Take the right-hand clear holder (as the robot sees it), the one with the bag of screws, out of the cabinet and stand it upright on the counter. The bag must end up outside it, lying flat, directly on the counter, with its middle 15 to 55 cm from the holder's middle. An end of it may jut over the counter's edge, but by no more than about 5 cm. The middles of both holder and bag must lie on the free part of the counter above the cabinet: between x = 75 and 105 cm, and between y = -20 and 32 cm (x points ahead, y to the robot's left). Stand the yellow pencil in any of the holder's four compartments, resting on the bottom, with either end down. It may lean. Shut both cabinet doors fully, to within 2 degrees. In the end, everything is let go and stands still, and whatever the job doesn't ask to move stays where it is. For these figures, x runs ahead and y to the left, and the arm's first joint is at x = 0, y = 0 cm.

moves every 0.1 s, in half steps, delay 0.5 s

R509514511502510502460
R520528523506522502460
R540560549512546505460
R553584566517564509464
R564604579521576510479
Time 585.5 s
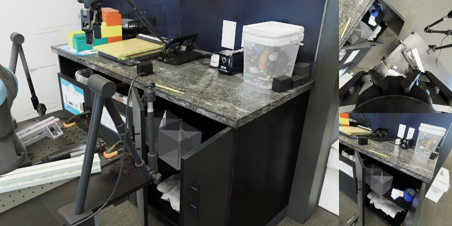C526 R445562497499600499496499400085

R566606581521578510489
R564606581521578510500
R564606581521578512500
R564606581521578510500
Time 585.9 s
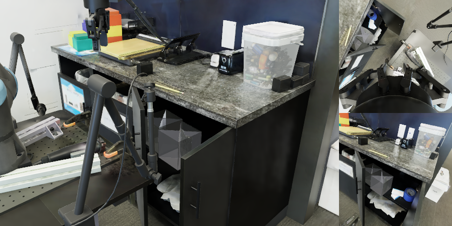C526 R450568503498600504477504403049

R564608581521578510500
R564608581521578510500
R562608579523578510500
R564606581523578510500
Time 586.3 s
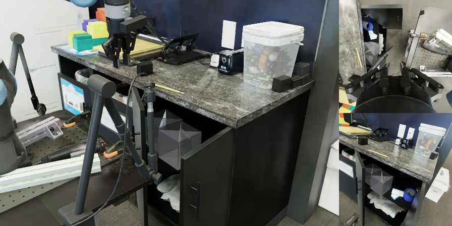C526 R463587518498598519434513426033

R562606579521578512500
R564606579521578512500
R564606579521578512500
R564604579521576510500
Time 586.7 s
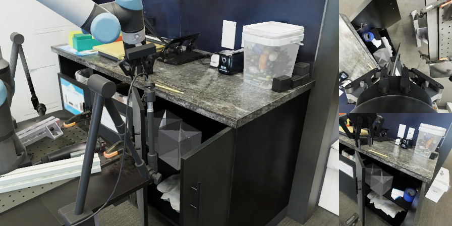C526 R476605533506595532406516469033

R564602577521576510500
R549580558515558507500
R535560541510542505500
R513528517504518504500
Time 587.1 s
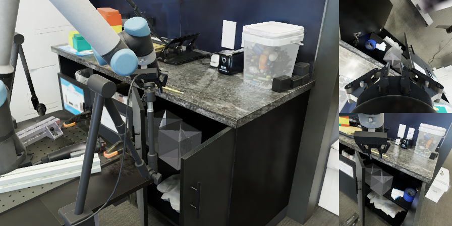C526 R489623547518590539403511520033

R504514506502508502500
R496504498
R498504498
R496504498
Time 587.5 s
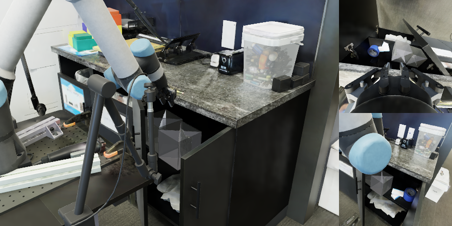C526 R500639560531587539420502560033

R496504498
R496504498
hold
hold
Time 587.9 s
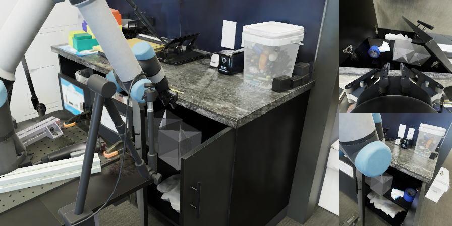C526 R502641562533586539423500564033

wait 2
R498512502500490500500
R498520502500480500500
R496542504500458498500
R494556506500444496500
R492570507502432494500
R494570506502432494500
R494572506501430492500
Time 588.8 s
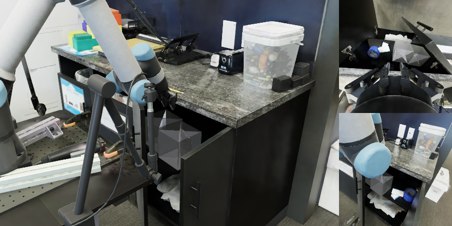C526 R501643562531587539421500562033

R497574508501430490500
R495576512501430488500
R493576517503432486500
R488574527504434478500
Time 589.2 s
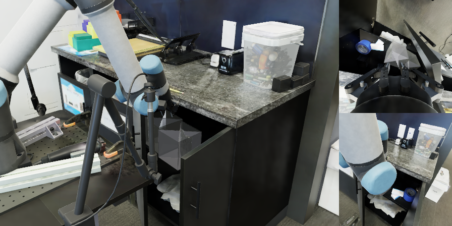C526 R499653563517586548405502531033

R483574537506436471500
R491568563505444463500
R498564584505450460500
R514542581505468465500
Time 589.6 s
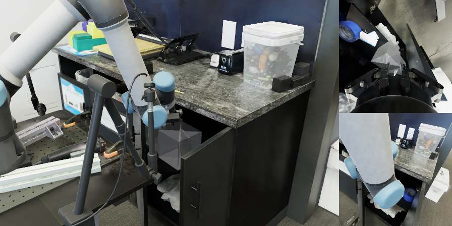C526 R498667564500585552401508487033

R521526565504480474500
R521508541503494486500
R514506531501496490500
R507502515
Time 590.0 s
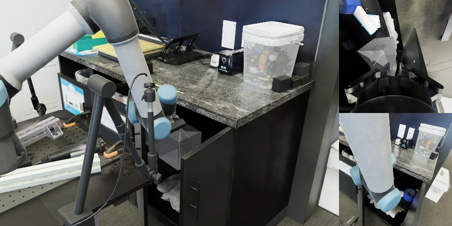C526 R495681572495584553417526451033

R505500508
hold
R504498502
R504498502
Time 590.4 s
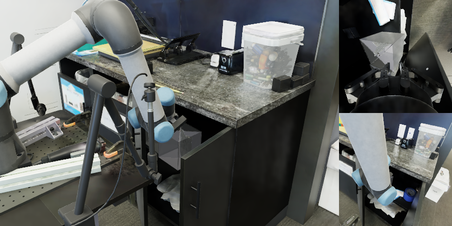C526 R498685583502584555428539443033

hold
hold
hold
R500504504
R500508506
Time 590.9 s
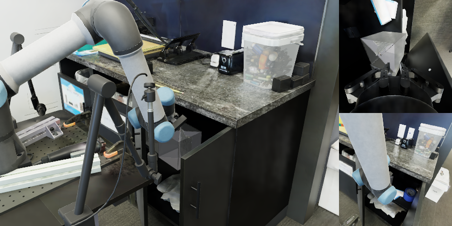C526 R499686584502583555429540442033

R501520510
R499526514
R499534518
R500532520
R499534518
R497532518
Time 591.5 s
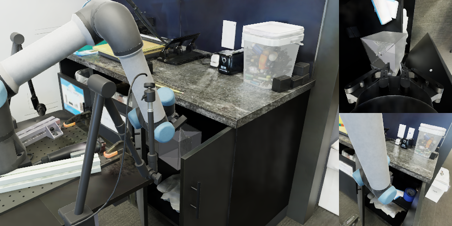C526 R499687585503583555429540442033

R499526514500498500500
R499518510
R500508504
R498504502
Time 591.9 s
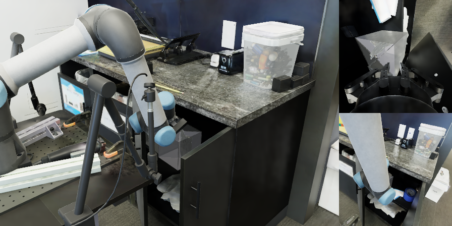C526 R499692588503583555429540442033

R500500502500500500492
R498500500500500500492
R500500500500500500484
R498500500500500500491
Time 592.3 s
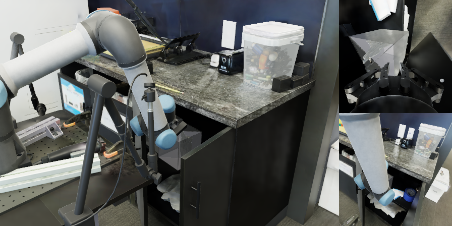C526 R499696590502583555430540442033

R500500500500500500484
R500500500500500500491
R500500500500502500484
R500498500500502500490
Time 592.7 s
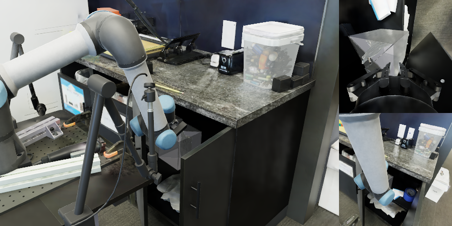C526 R499697591502583555430541442025

R498494498500500500492
R498488494
R491480483
R486474473
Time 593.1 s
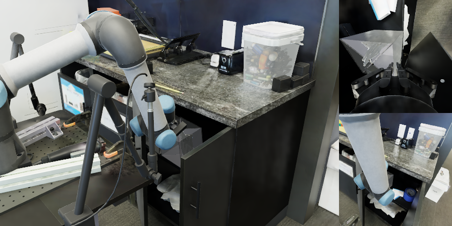C526 R499697591502583555430541442009

R486476471
R490480477
R497486488
R502488496
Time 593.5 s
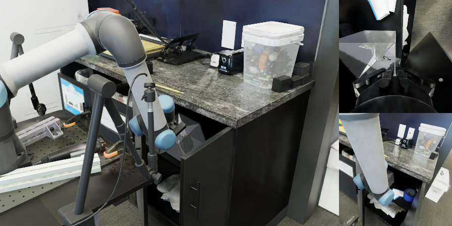C526 R498696590502584555430540441004

R506488502
R506488502
R504492502
R502496502
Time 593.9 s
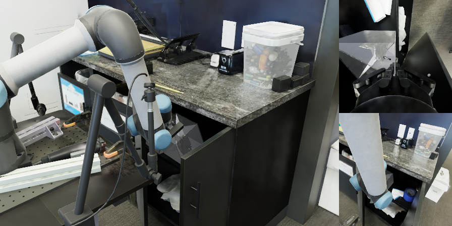C526 R495694585502584555429540441004

hold
hold
hold
hold
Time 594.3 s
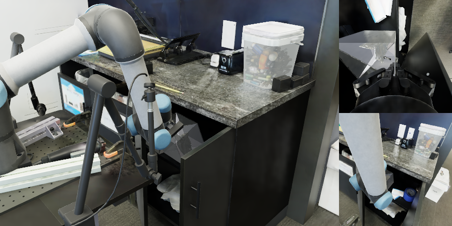C526 R495693584502583555430540442004

R503486486496506504497
R504474472493512511497
R503450440486528521497
R500434420482538529497
R489424405479546534497
R481424405480548532497
R471426406480550528497
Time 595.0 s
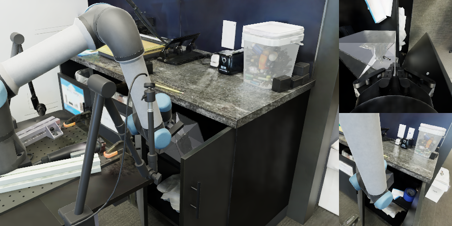C526 R495691583502584554428539442004

R467424408482552525497
R463416411484554521497
R461408413485556519497
R468394420485556513497
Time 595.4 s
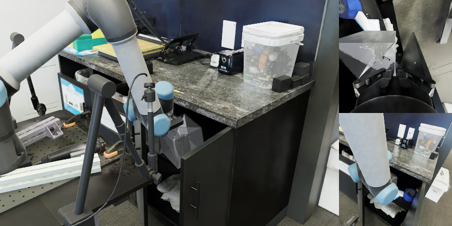C526 R494679569498589545411519458004

R472386428487556511497
R488376443488552505497
R496370452490548501497
R514366467490542497497
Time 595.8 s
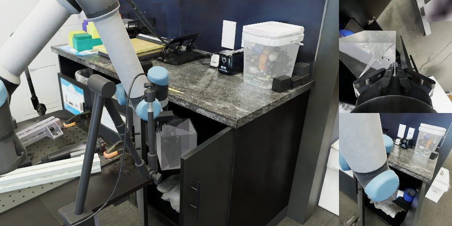C526 R488664553497593536401502489004

R520364474492540495497
R537366489495536492497
R546368500495534490497
R563376515497530490497
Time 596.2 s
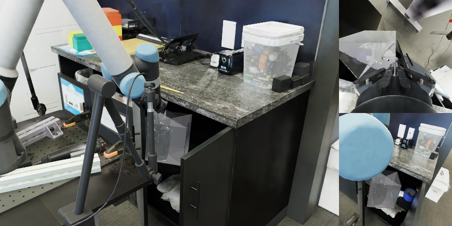C526 R484643541503596529403497523004

R572382525497528490497
R589400541501524492497
R598414553503522492497
R609440564506518494497
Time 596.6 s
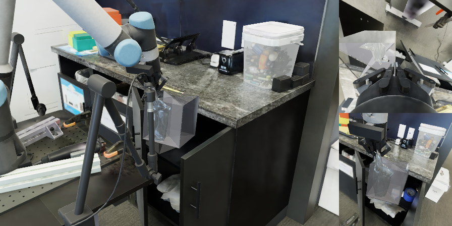C526 R489618537513596523411502546004

R613456568506516494497
R618480573508514497497
R618492577508512497497
R618510579510510499497
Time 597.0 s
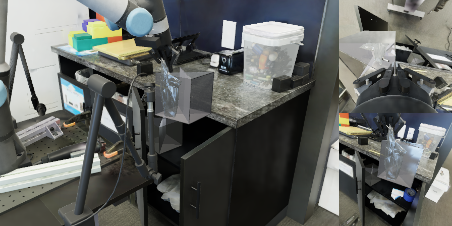C526 R503597543523595519421507560004

R616518579510508499497
R599534567508506499497
R581542556506504500497
R547550533
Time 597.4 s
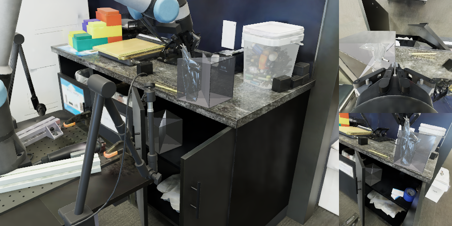C526 R524588555529593522427507568004

R525548518
R506538506
R502528504
R500516502
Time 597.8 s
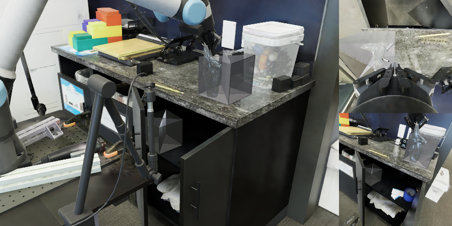C526 R544591568531591526431503572004

R500512502
R500510502498500502525
R498510502498500502525
R498508500500500502525
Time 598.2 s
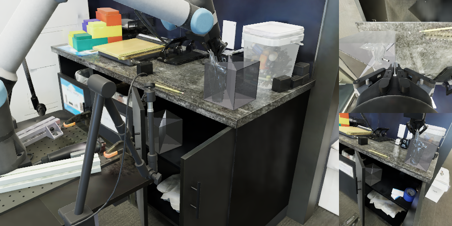C526 R549597571531591527431502572004

R500506500500502500513
hold
hold
hold
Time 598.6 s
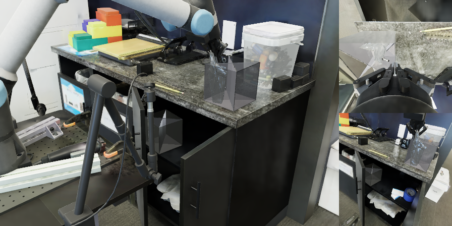C526 R549598571531591527431502572010

hold
hold
hold
hold
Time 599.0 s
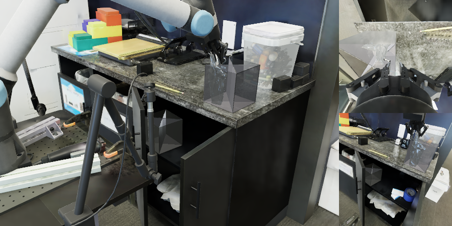C526 R549599572531591526432502573029

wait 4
R498488498
R498478498
R494452498
R494432498500502502500
R480442522497520512500
R467468545494540525500
R454500556494556533500
R452518550495558537500
R447536536497560536500
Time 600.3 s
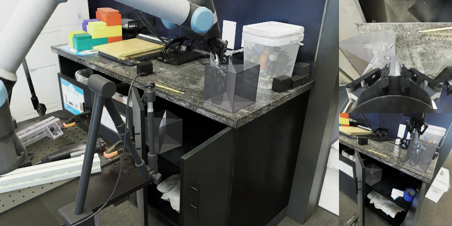C526 R548595571530592526432502573029

R446544528499560536500
R443556514501562536500
R443562510501560536500
R440568507501560536500
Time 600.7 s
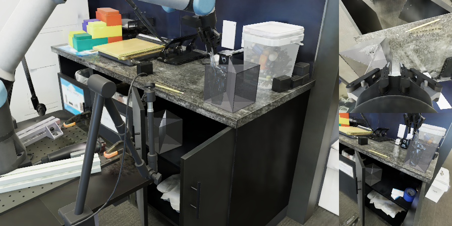C526 R542591578521596516452495588029

R440570505503560536500
R438572503503562536500
R440572501503562538500
R440572503501560538500
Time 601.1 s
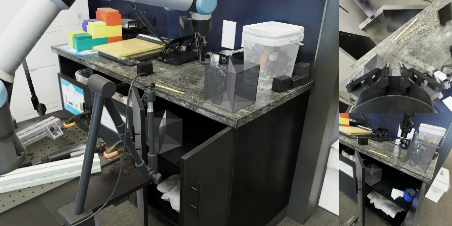C526 R533600582503599511491489599029

R442570502501560538500
R458568501500542526500
R474564500501526516500
R492548501500508504500
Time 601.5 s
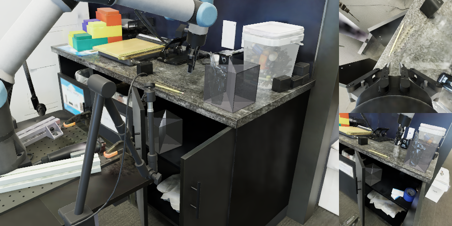C526 R522612583485598515531491594029

R496534500
R500516500
R498508500
hold
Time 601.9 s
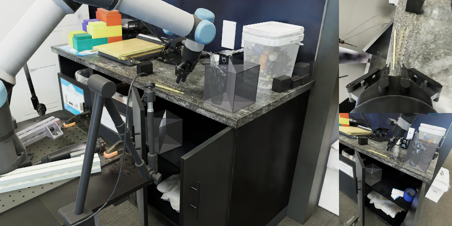C526 R513625583472593522561500579029

hold
R498504498
R498506498
R498506498
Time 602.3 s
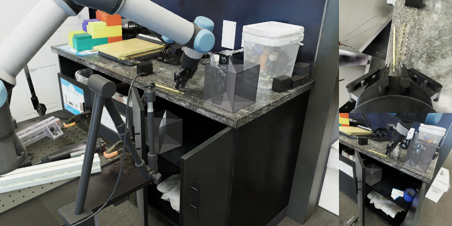C526 R512630583471593523563500578029

R498504500502502500500
R498506500
R498504500
R500502498
R500502498
R500502498
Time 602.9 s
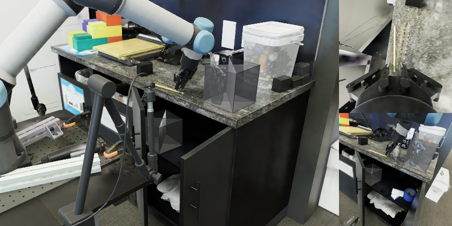C526 R512631583471593523563500577029

R500502500
R500504500
hold
R500504500
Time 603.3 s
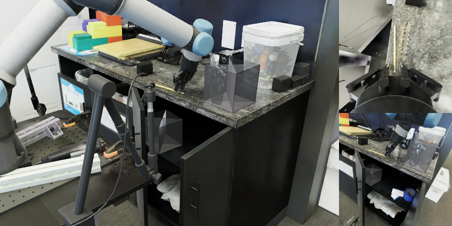C526 R511632583471593524564500577029

hold
R500504500
R500504498
R500504500
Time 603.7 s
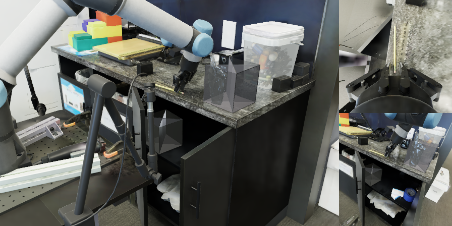C526 R511633583471593524564500577029

R500504500
R500504500
R500504500
R500500500
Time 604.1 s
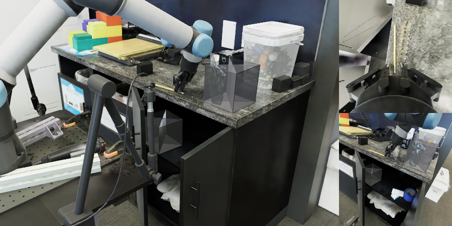C526 R511633583471593524564500577029

hold
R500498498
R500496498
R500494498
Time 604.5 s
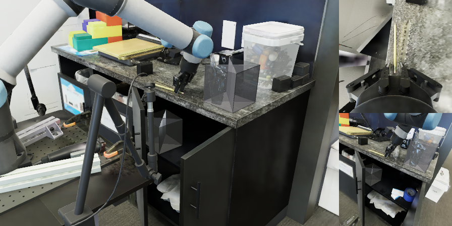C526 R511634583471593524564500577029

R500494500
R500494500500500500472
R500492500500500500472
R500492500500500500472
R500488498500500500487
R502490500500500498492
R500490498500500498492
R502494500502500498492
R502492500
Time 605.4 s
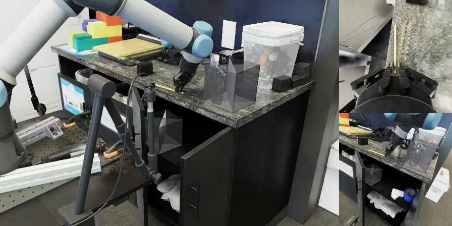C526 R511634583471593524564500577011

R502492502
R502490500
R502492500
R502496500
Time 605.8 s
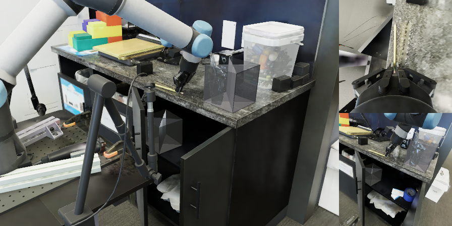C526 R511634582471593524564500577008

hold
hold
R500488500
R500476500
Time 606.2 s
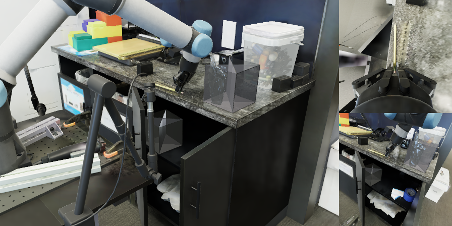C526 R511633582471593524564500577008

R510446499502494494492
R520426496503490488492
R543400491510474467492
R561390485515464455492
R575382484520456442492
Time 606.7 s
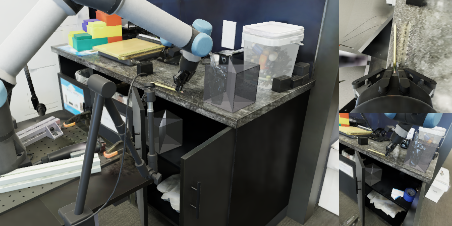C526 R511632582472593524564500577008

R575384482518456444492
R573386482518456442492
R573384482518456444492
R573384484518456444492
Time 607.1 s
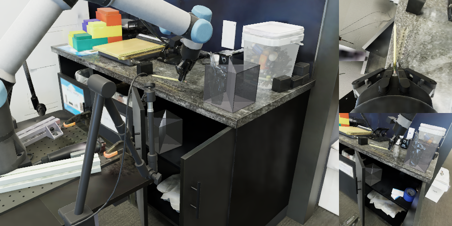C526 R516618581481595525555489583008

R573382486518456444492
R573386484518456444492
R571388483518456444492
R571396479516454445492
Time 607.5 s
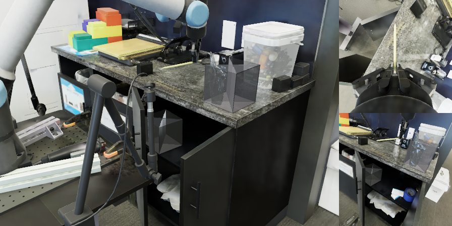C526 R529597579506594535522465591008

R568400475516454443492
R568410467514454443492
R565418461512454443492
R560436451508452445492
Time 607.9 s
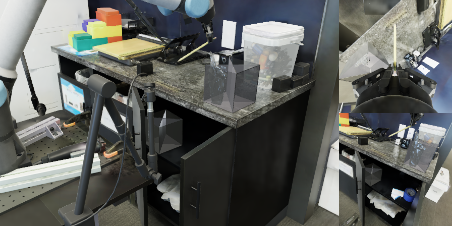C526 R543575576526583550482453587008

R560452443506452445492
R555476434502452446492
R553490430500454446492
R538506441499464458492
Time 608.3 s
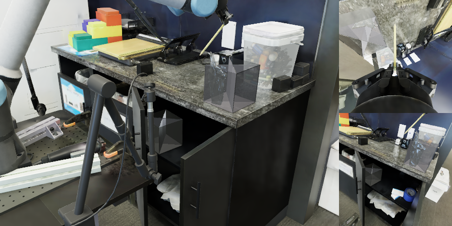C526 R555557571536566566442460571008

R527512456500474470492
R512514479499488488492
R507510491500494496492
R502508500
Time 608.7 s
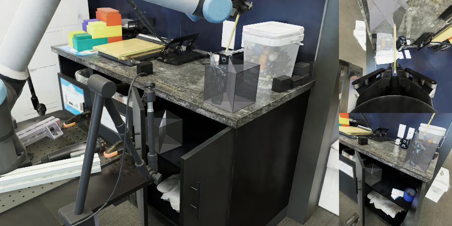C526 R565549560534551579414484548008

R502506500
R502508500
R502506500
R502504500
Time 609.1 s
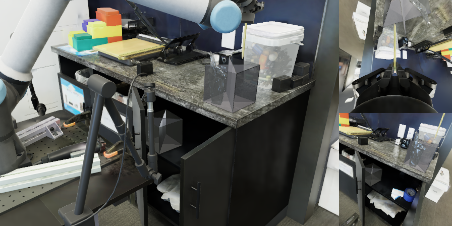C526 R569549553530545584406500534008

hold
hold
hold
hold
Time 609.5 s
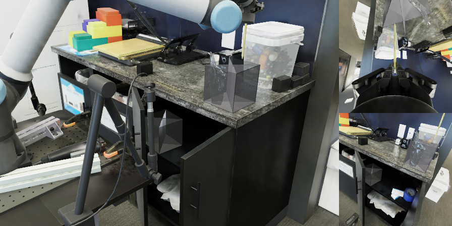C526 R569549553530545584406500534008

R500516500
R500530498
R498564496
R498586494
R496606494
R495608492
R495612492
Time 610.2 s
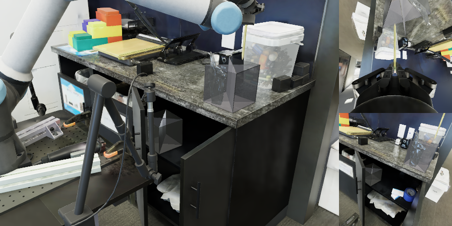C526 R570551553530545584406500534008

R495612492
R496602494
R496590494
R498566496
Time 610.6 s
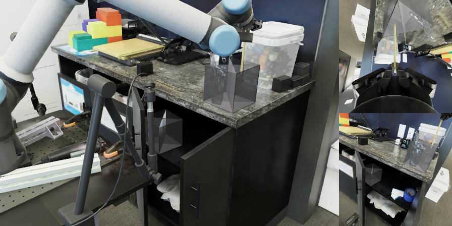C526 R569566552530545584406500534008

R498548496
R498528498
R496520498
R496512498
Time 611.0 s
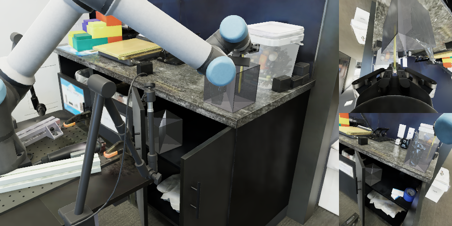C526 R569585551530545584406500534008

R498508498
R498504500500500500522
R498502500500500500522
R498502500500500500522
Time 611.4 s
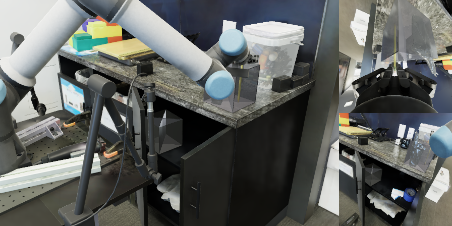C526 R569592550530545584406500534008

R498502500500500500512
hold
hold
hold
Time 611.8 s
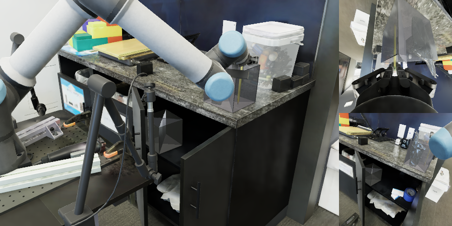C526 R569593550530545584406500534013

hold
hold
hold
hold
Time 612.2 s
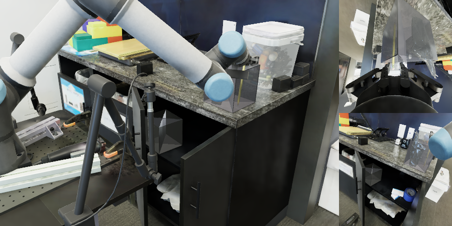C526 R568594550530545584406500534030

hold
hold
hold
hold
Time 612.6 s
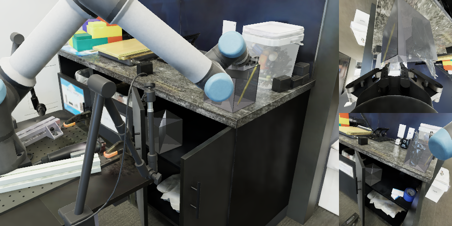C526 R568594550530545584406500534030

R497490492
R495480486
R488458473496498500515
R481442467492496499515
R472436480471484494515
R466444499457472491500
R461454515441464488500
R461460519441462486500
R462468523437460485500
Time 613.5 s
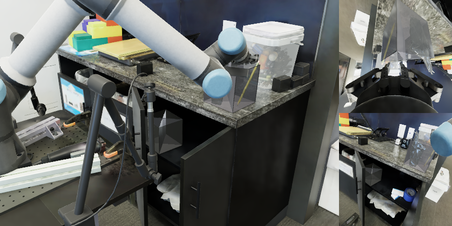C526 R567590547529547584406500533037

R462472523439460485500
R462478523439460485500
R462482523439462485500
R462486523439460485500
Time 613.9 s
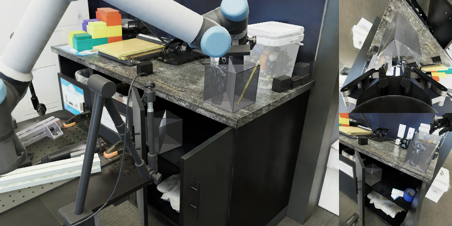C526 R560581547518567572402511515045

R460494523437462485500
R460500525437460487500
R462504525437462487500
R464504525439462487500
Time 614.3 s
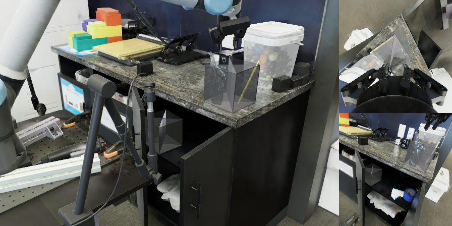C526 R553578551510589544403519484045

R464506525441462484500
R471506520453470490500
R479504516465478493500
R490502507484490497500
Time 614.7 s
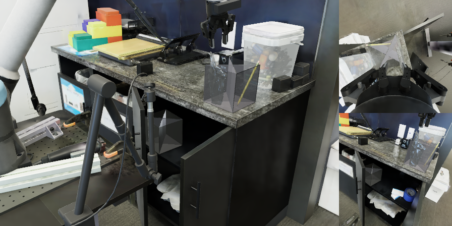C526 R546577555512599509412515454045

R496500504494496498500
hold
hold
hold
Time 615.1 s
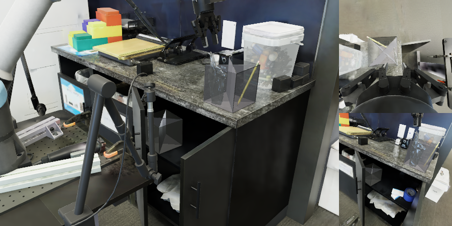C526 R539578559521595479425502434045

hold
R504508498
R506516494
R511536489
R515548487
R517558485
R515558485
R511548487
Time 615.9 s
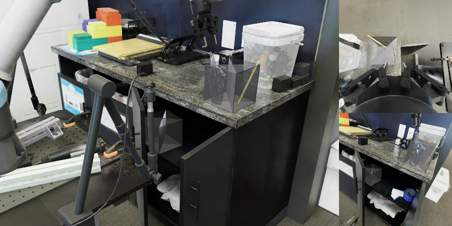C526 R539579560523594475427500432045

R509534489
R504518494500502500460
R502510496500502500460
R500504500500502500460
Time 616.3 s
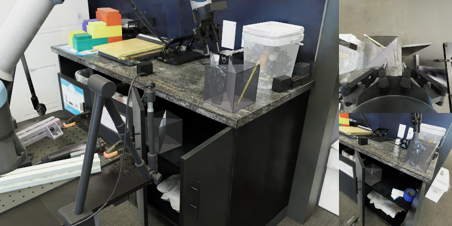C526 R541587558523594475427500432045

R500504500500500500471
R500502500500500500486
R500502500500500500494
R498500500500500500494
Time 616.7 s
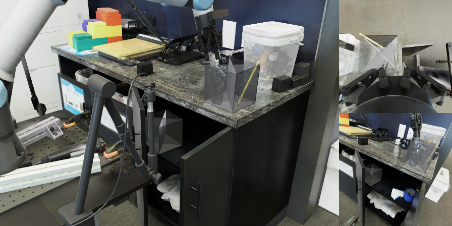C526 R543592556523594475427500432029

R498500500500500500494
R500490498
R502480498
R504444496
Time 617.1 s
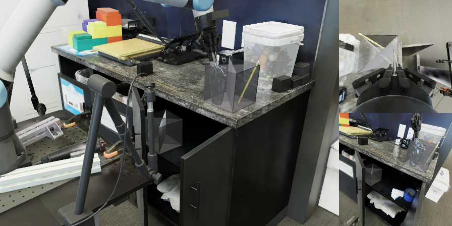C526 R543592556523594475427500432007

R504412496
R504378498
R504366498
R504356498
R504354498
R489376517515496487494
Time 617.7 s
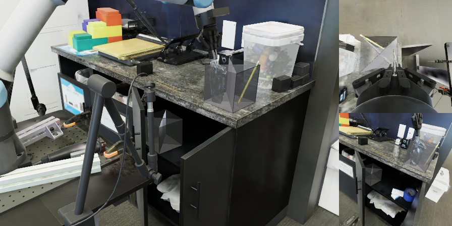C526 R543588556523594474427499432007

R477402536528490476494
R458448559545484460494
R451468570551482454494
R446520574556480452494
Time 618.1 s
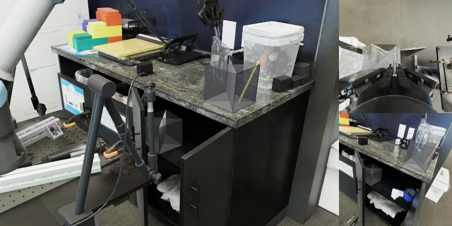C526 R544565555523594474427499432006

R446550576557480454494
R451594568549480462494
R455610562544482469494
R462624553536484475494
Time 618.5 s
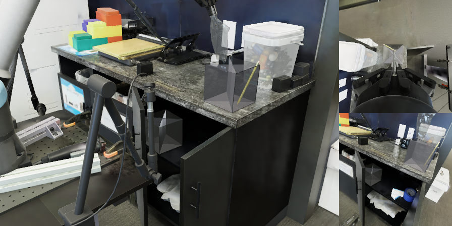C526 R539551562539592494433524430006

R462632551534486477494
R464634551533486479494
R464636551535486479494
R464636551535486479494
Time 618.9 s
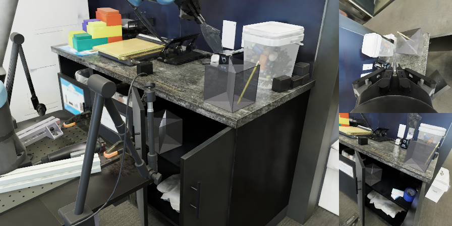C526 R531563575561574529453563438006

R464638549535486479494
R469622540527488484494
R474606532521490486494
R487574519510496493494
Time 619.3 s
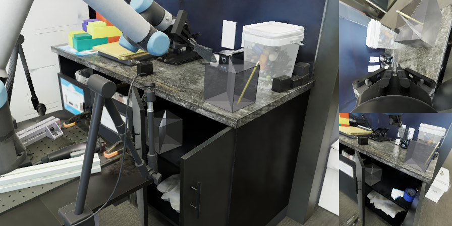C526 R524586585567555549469581451006

R493556511
R498532504
R498524502
R500510502
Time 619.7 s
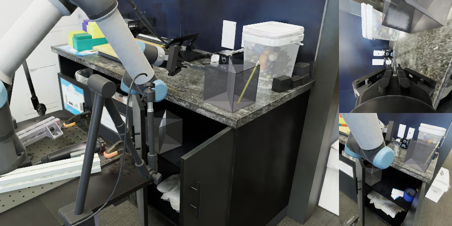C526 R519610593568536564483592466006

hold
hold
hold
R500500500502500500529
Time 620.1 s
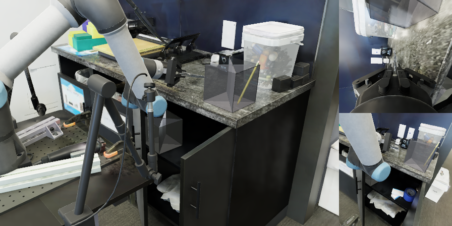C526 R517619594568533565485594468006

R500500500500500500529
R500500500500500500529
R500500500500500500517
R500496500502500500505
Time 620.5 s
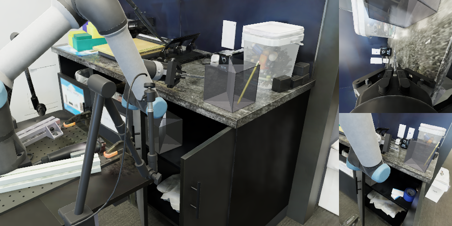C526 R517620594568533565486594468005

hold
hold
hold
hold
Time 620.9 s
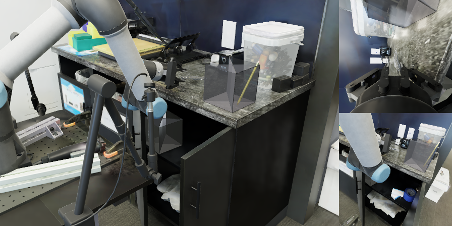C526 R517621594568533565485594468032

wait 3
R500498500500500500530
R500498500500500500530
R500500500500500500540
R500500500500500500537
R500500500500500500525
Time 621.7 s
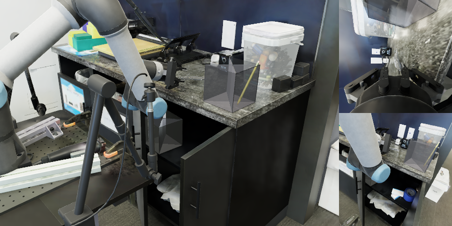C526 R517621594568532566485594469034

R500500500500500500513
R491500493
R485500483
R467498466
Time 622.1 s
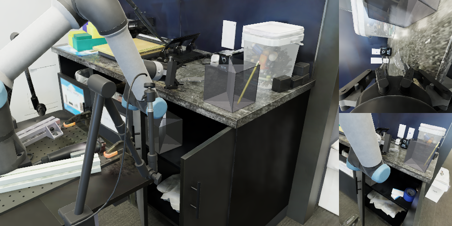C526 R517620594568532566485594469066

R456496455
R457494459
R468496470
R485496487
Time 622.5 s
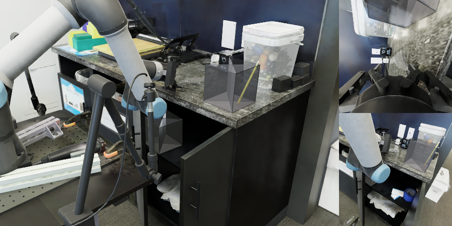C526 R516621594568532566485594469085

R494498494
hold
hold
hold
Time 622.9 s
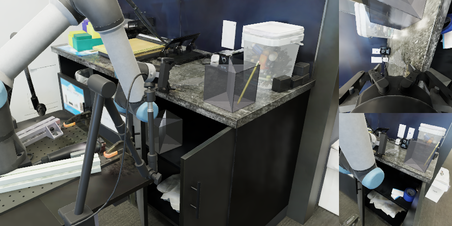C526 R510620587568533566485594469085

R490502501499506508460
R480504502499512518460
R452510502501526536460
R434516501504538550460
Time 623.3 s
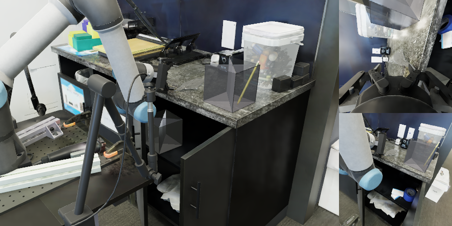C526 R508620586568532566485594469085

R410526499506546558460
R403530493508548558460
R391538486510548557466
R386540483510548555481
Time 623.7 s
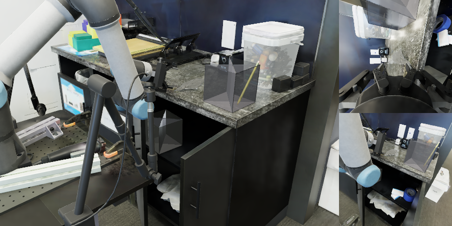C526 R505621586569540561474592470054

R382546481512550555500
R384548481512550553500
R392556482514552555500
R402562483514550555500
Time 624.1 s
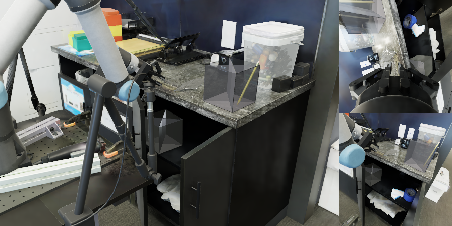C526 R490625585566560545440578485012

R425574490514550555499
R441582494514550555499
R478578500511542545499
R504572500511536535499
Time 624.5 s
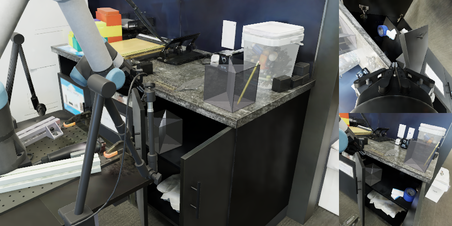C526 R470633582554578531416553513002

R532544496507520517499
R539524491506512506499
R547508490506504498499
R550508492506506498499
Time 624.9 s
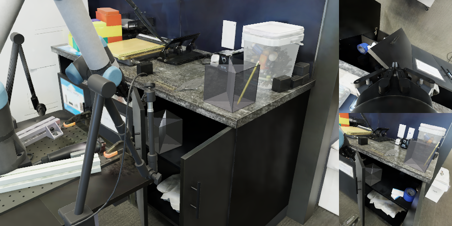C526 R456648580531592525414516548002

R568510495510506495499
R584510496512508495499
R598512503514508493499
R601512506514508493499
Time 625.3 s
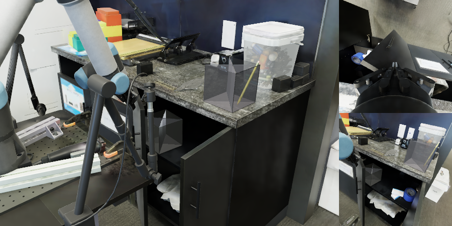C526 R462653579527593526418508556002

R591512511514508493499
R581512512512508493499
R563510515510506495499
R553510514508504495499
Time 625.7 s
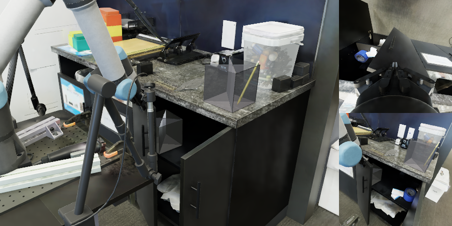C526 R475653578531590531420507560002

R535510509506502498499
R525510506
R510508503
R504506502
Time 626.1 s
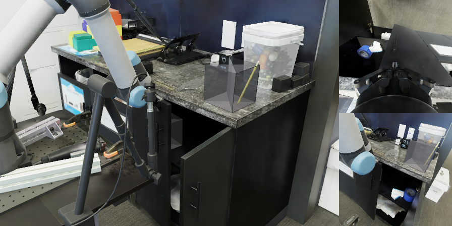C526 R491654580537586537424505564002

R500508500
R500508500
R500506500
hold
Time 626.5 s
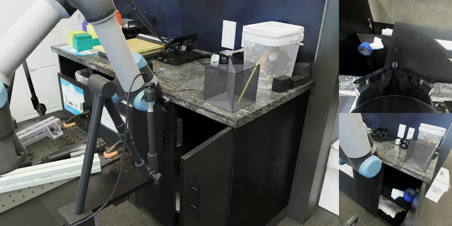C526 R497655582539583539424505565002

hold
hold
hold
hold
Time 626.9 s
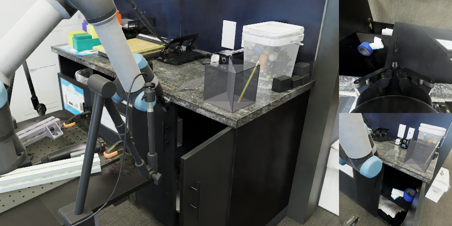C526 R498656582539584539424505565002

R508498477498498504499
R517496455496496506499
R539486411491490513499
R557476383485484517499
R576464362481482519499
R582460365481482519499
R588454369481482519499
R591450373482480521499
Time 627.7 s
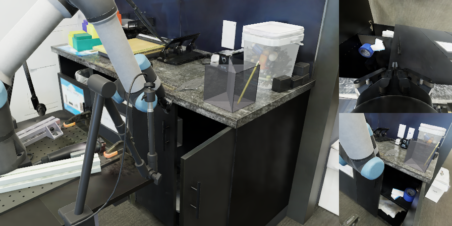C526 R500656577535586538423503564002

R593446373482480521499
R593446373484480521499
R592450371481480519499
R592456371481480519499
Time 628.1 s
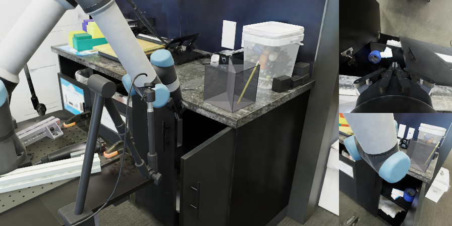C526 R513651553520593531417500555002

R590472367478480522499
R590488363478478526499
R569528374474476528499
R550558390474474528499
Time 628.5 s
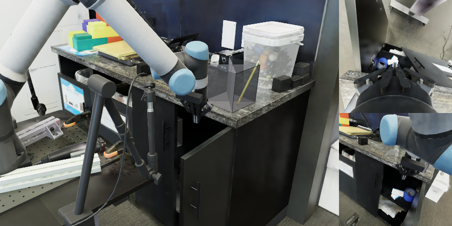C526 R531642527500598520410491544002

R509576435478480524499
R485572467485484517499
R470544500493494509499
R473520510
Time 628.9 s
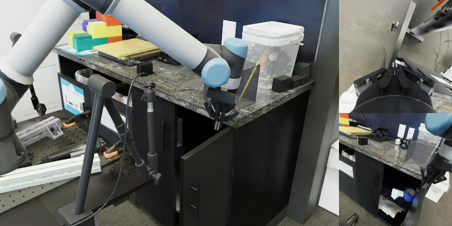C526 R545639506485599507408484535002

R473502516
R471498518
R470496522500502498499
R466496527500504496499
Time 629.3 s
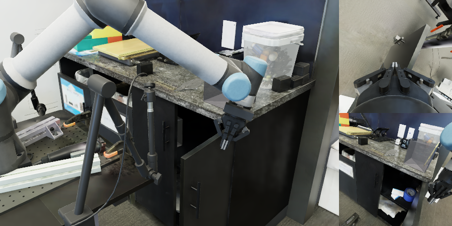C526 R547651494472596493407475526002

R455498540504506494499
R446498548505508492499
R437500563509510489499
R435500571511512487499
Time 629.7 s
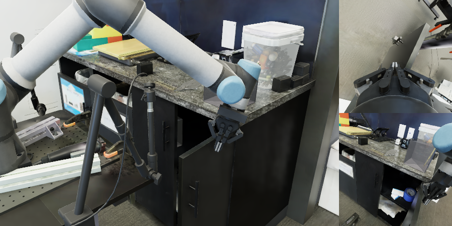C526 R542653497471595492407474526001

R436502583515514483499
R438502587519516483499
R445504596522520478499
R450504602526520478499
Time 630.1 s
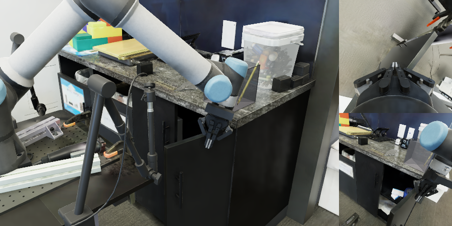C526 R534654503474596495407477530001

R459508613530522476499
R465508619532522475499
R477510620536524475499
R485510615536524477499
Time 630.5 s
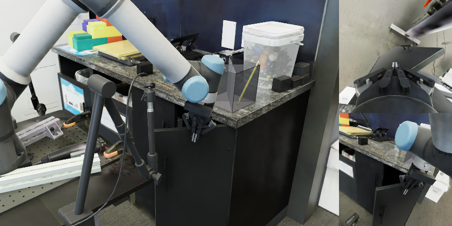C526 R523655518484599506409483537001

R494512605535520479499
R499512596531518482499
R504512578527514486499
R505512568525514488499
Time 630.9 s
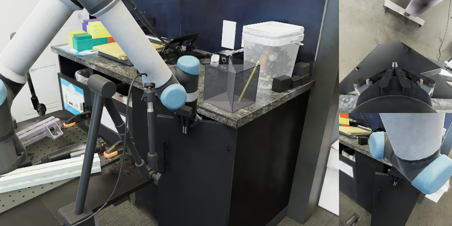C526 R516657538502597526413489547002

R508508554521510490499
R508508548519508490499
R507504534514504495499
R502502524510504495499
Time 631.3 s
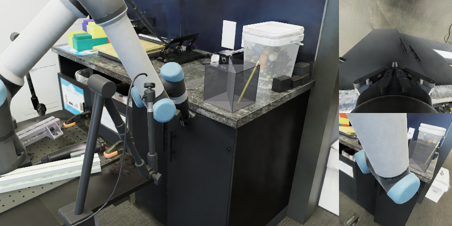C526 R516659556519588544418489556002

R501500512
R498500506
hold
hold
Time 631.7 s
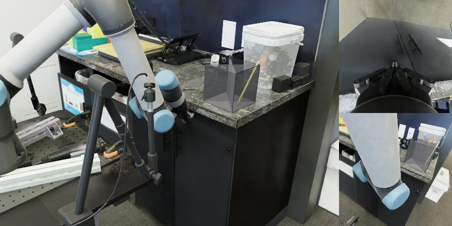C526 R518661566527580554421486560002

hold
R490494495
R483490487
R464470473492498501540
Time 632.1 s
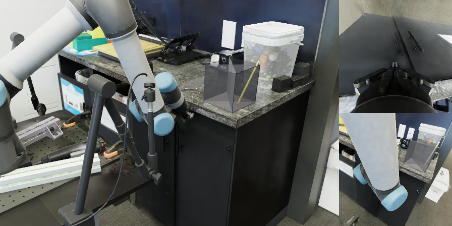C526 R518661568529577556422486561002

R449452462486496501540
R434428455474492500540
R430420455466490499540
R443428466468492498540
R458446475476494498540
R479472488490496499533
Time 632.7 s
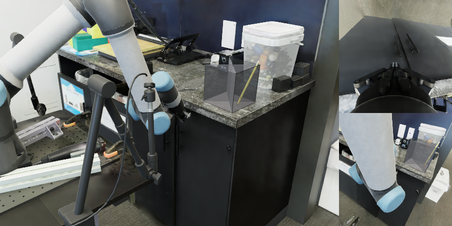C526 R514659565528579554421487560008

R490486495496498498521
R500496500500500500509
R500496500
R500496500
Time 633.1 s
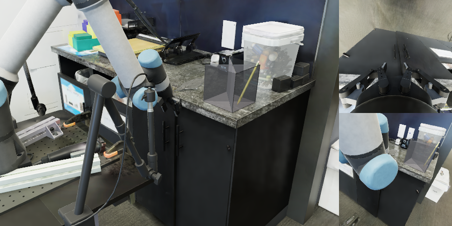C526 R502647557526588540419497558058

R500496500
R502496500
hold
hold
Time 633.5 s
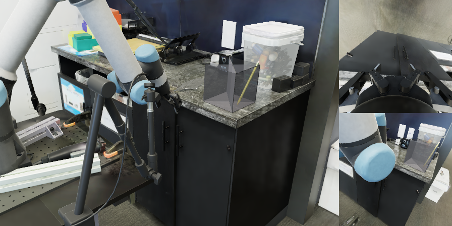C526 R500645556525589537418499557085

hold
hold
hold
hold
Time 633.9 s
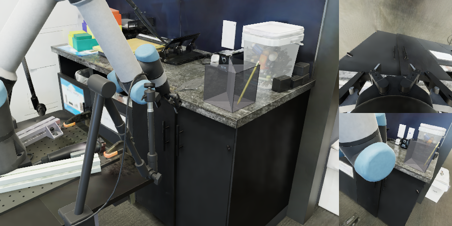C526 R500644556525589537418500557085

hold
hold
hold
hold
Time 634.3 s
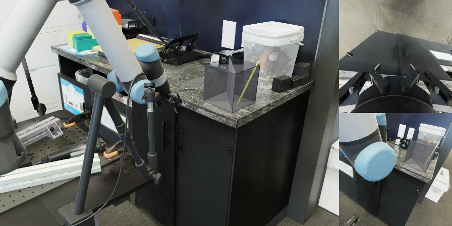C526 R500644556525589537418500557085

hold
hold
hold
hold
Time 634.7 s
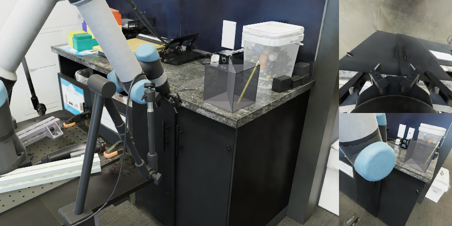C526 R500644556525589537418500557085

done
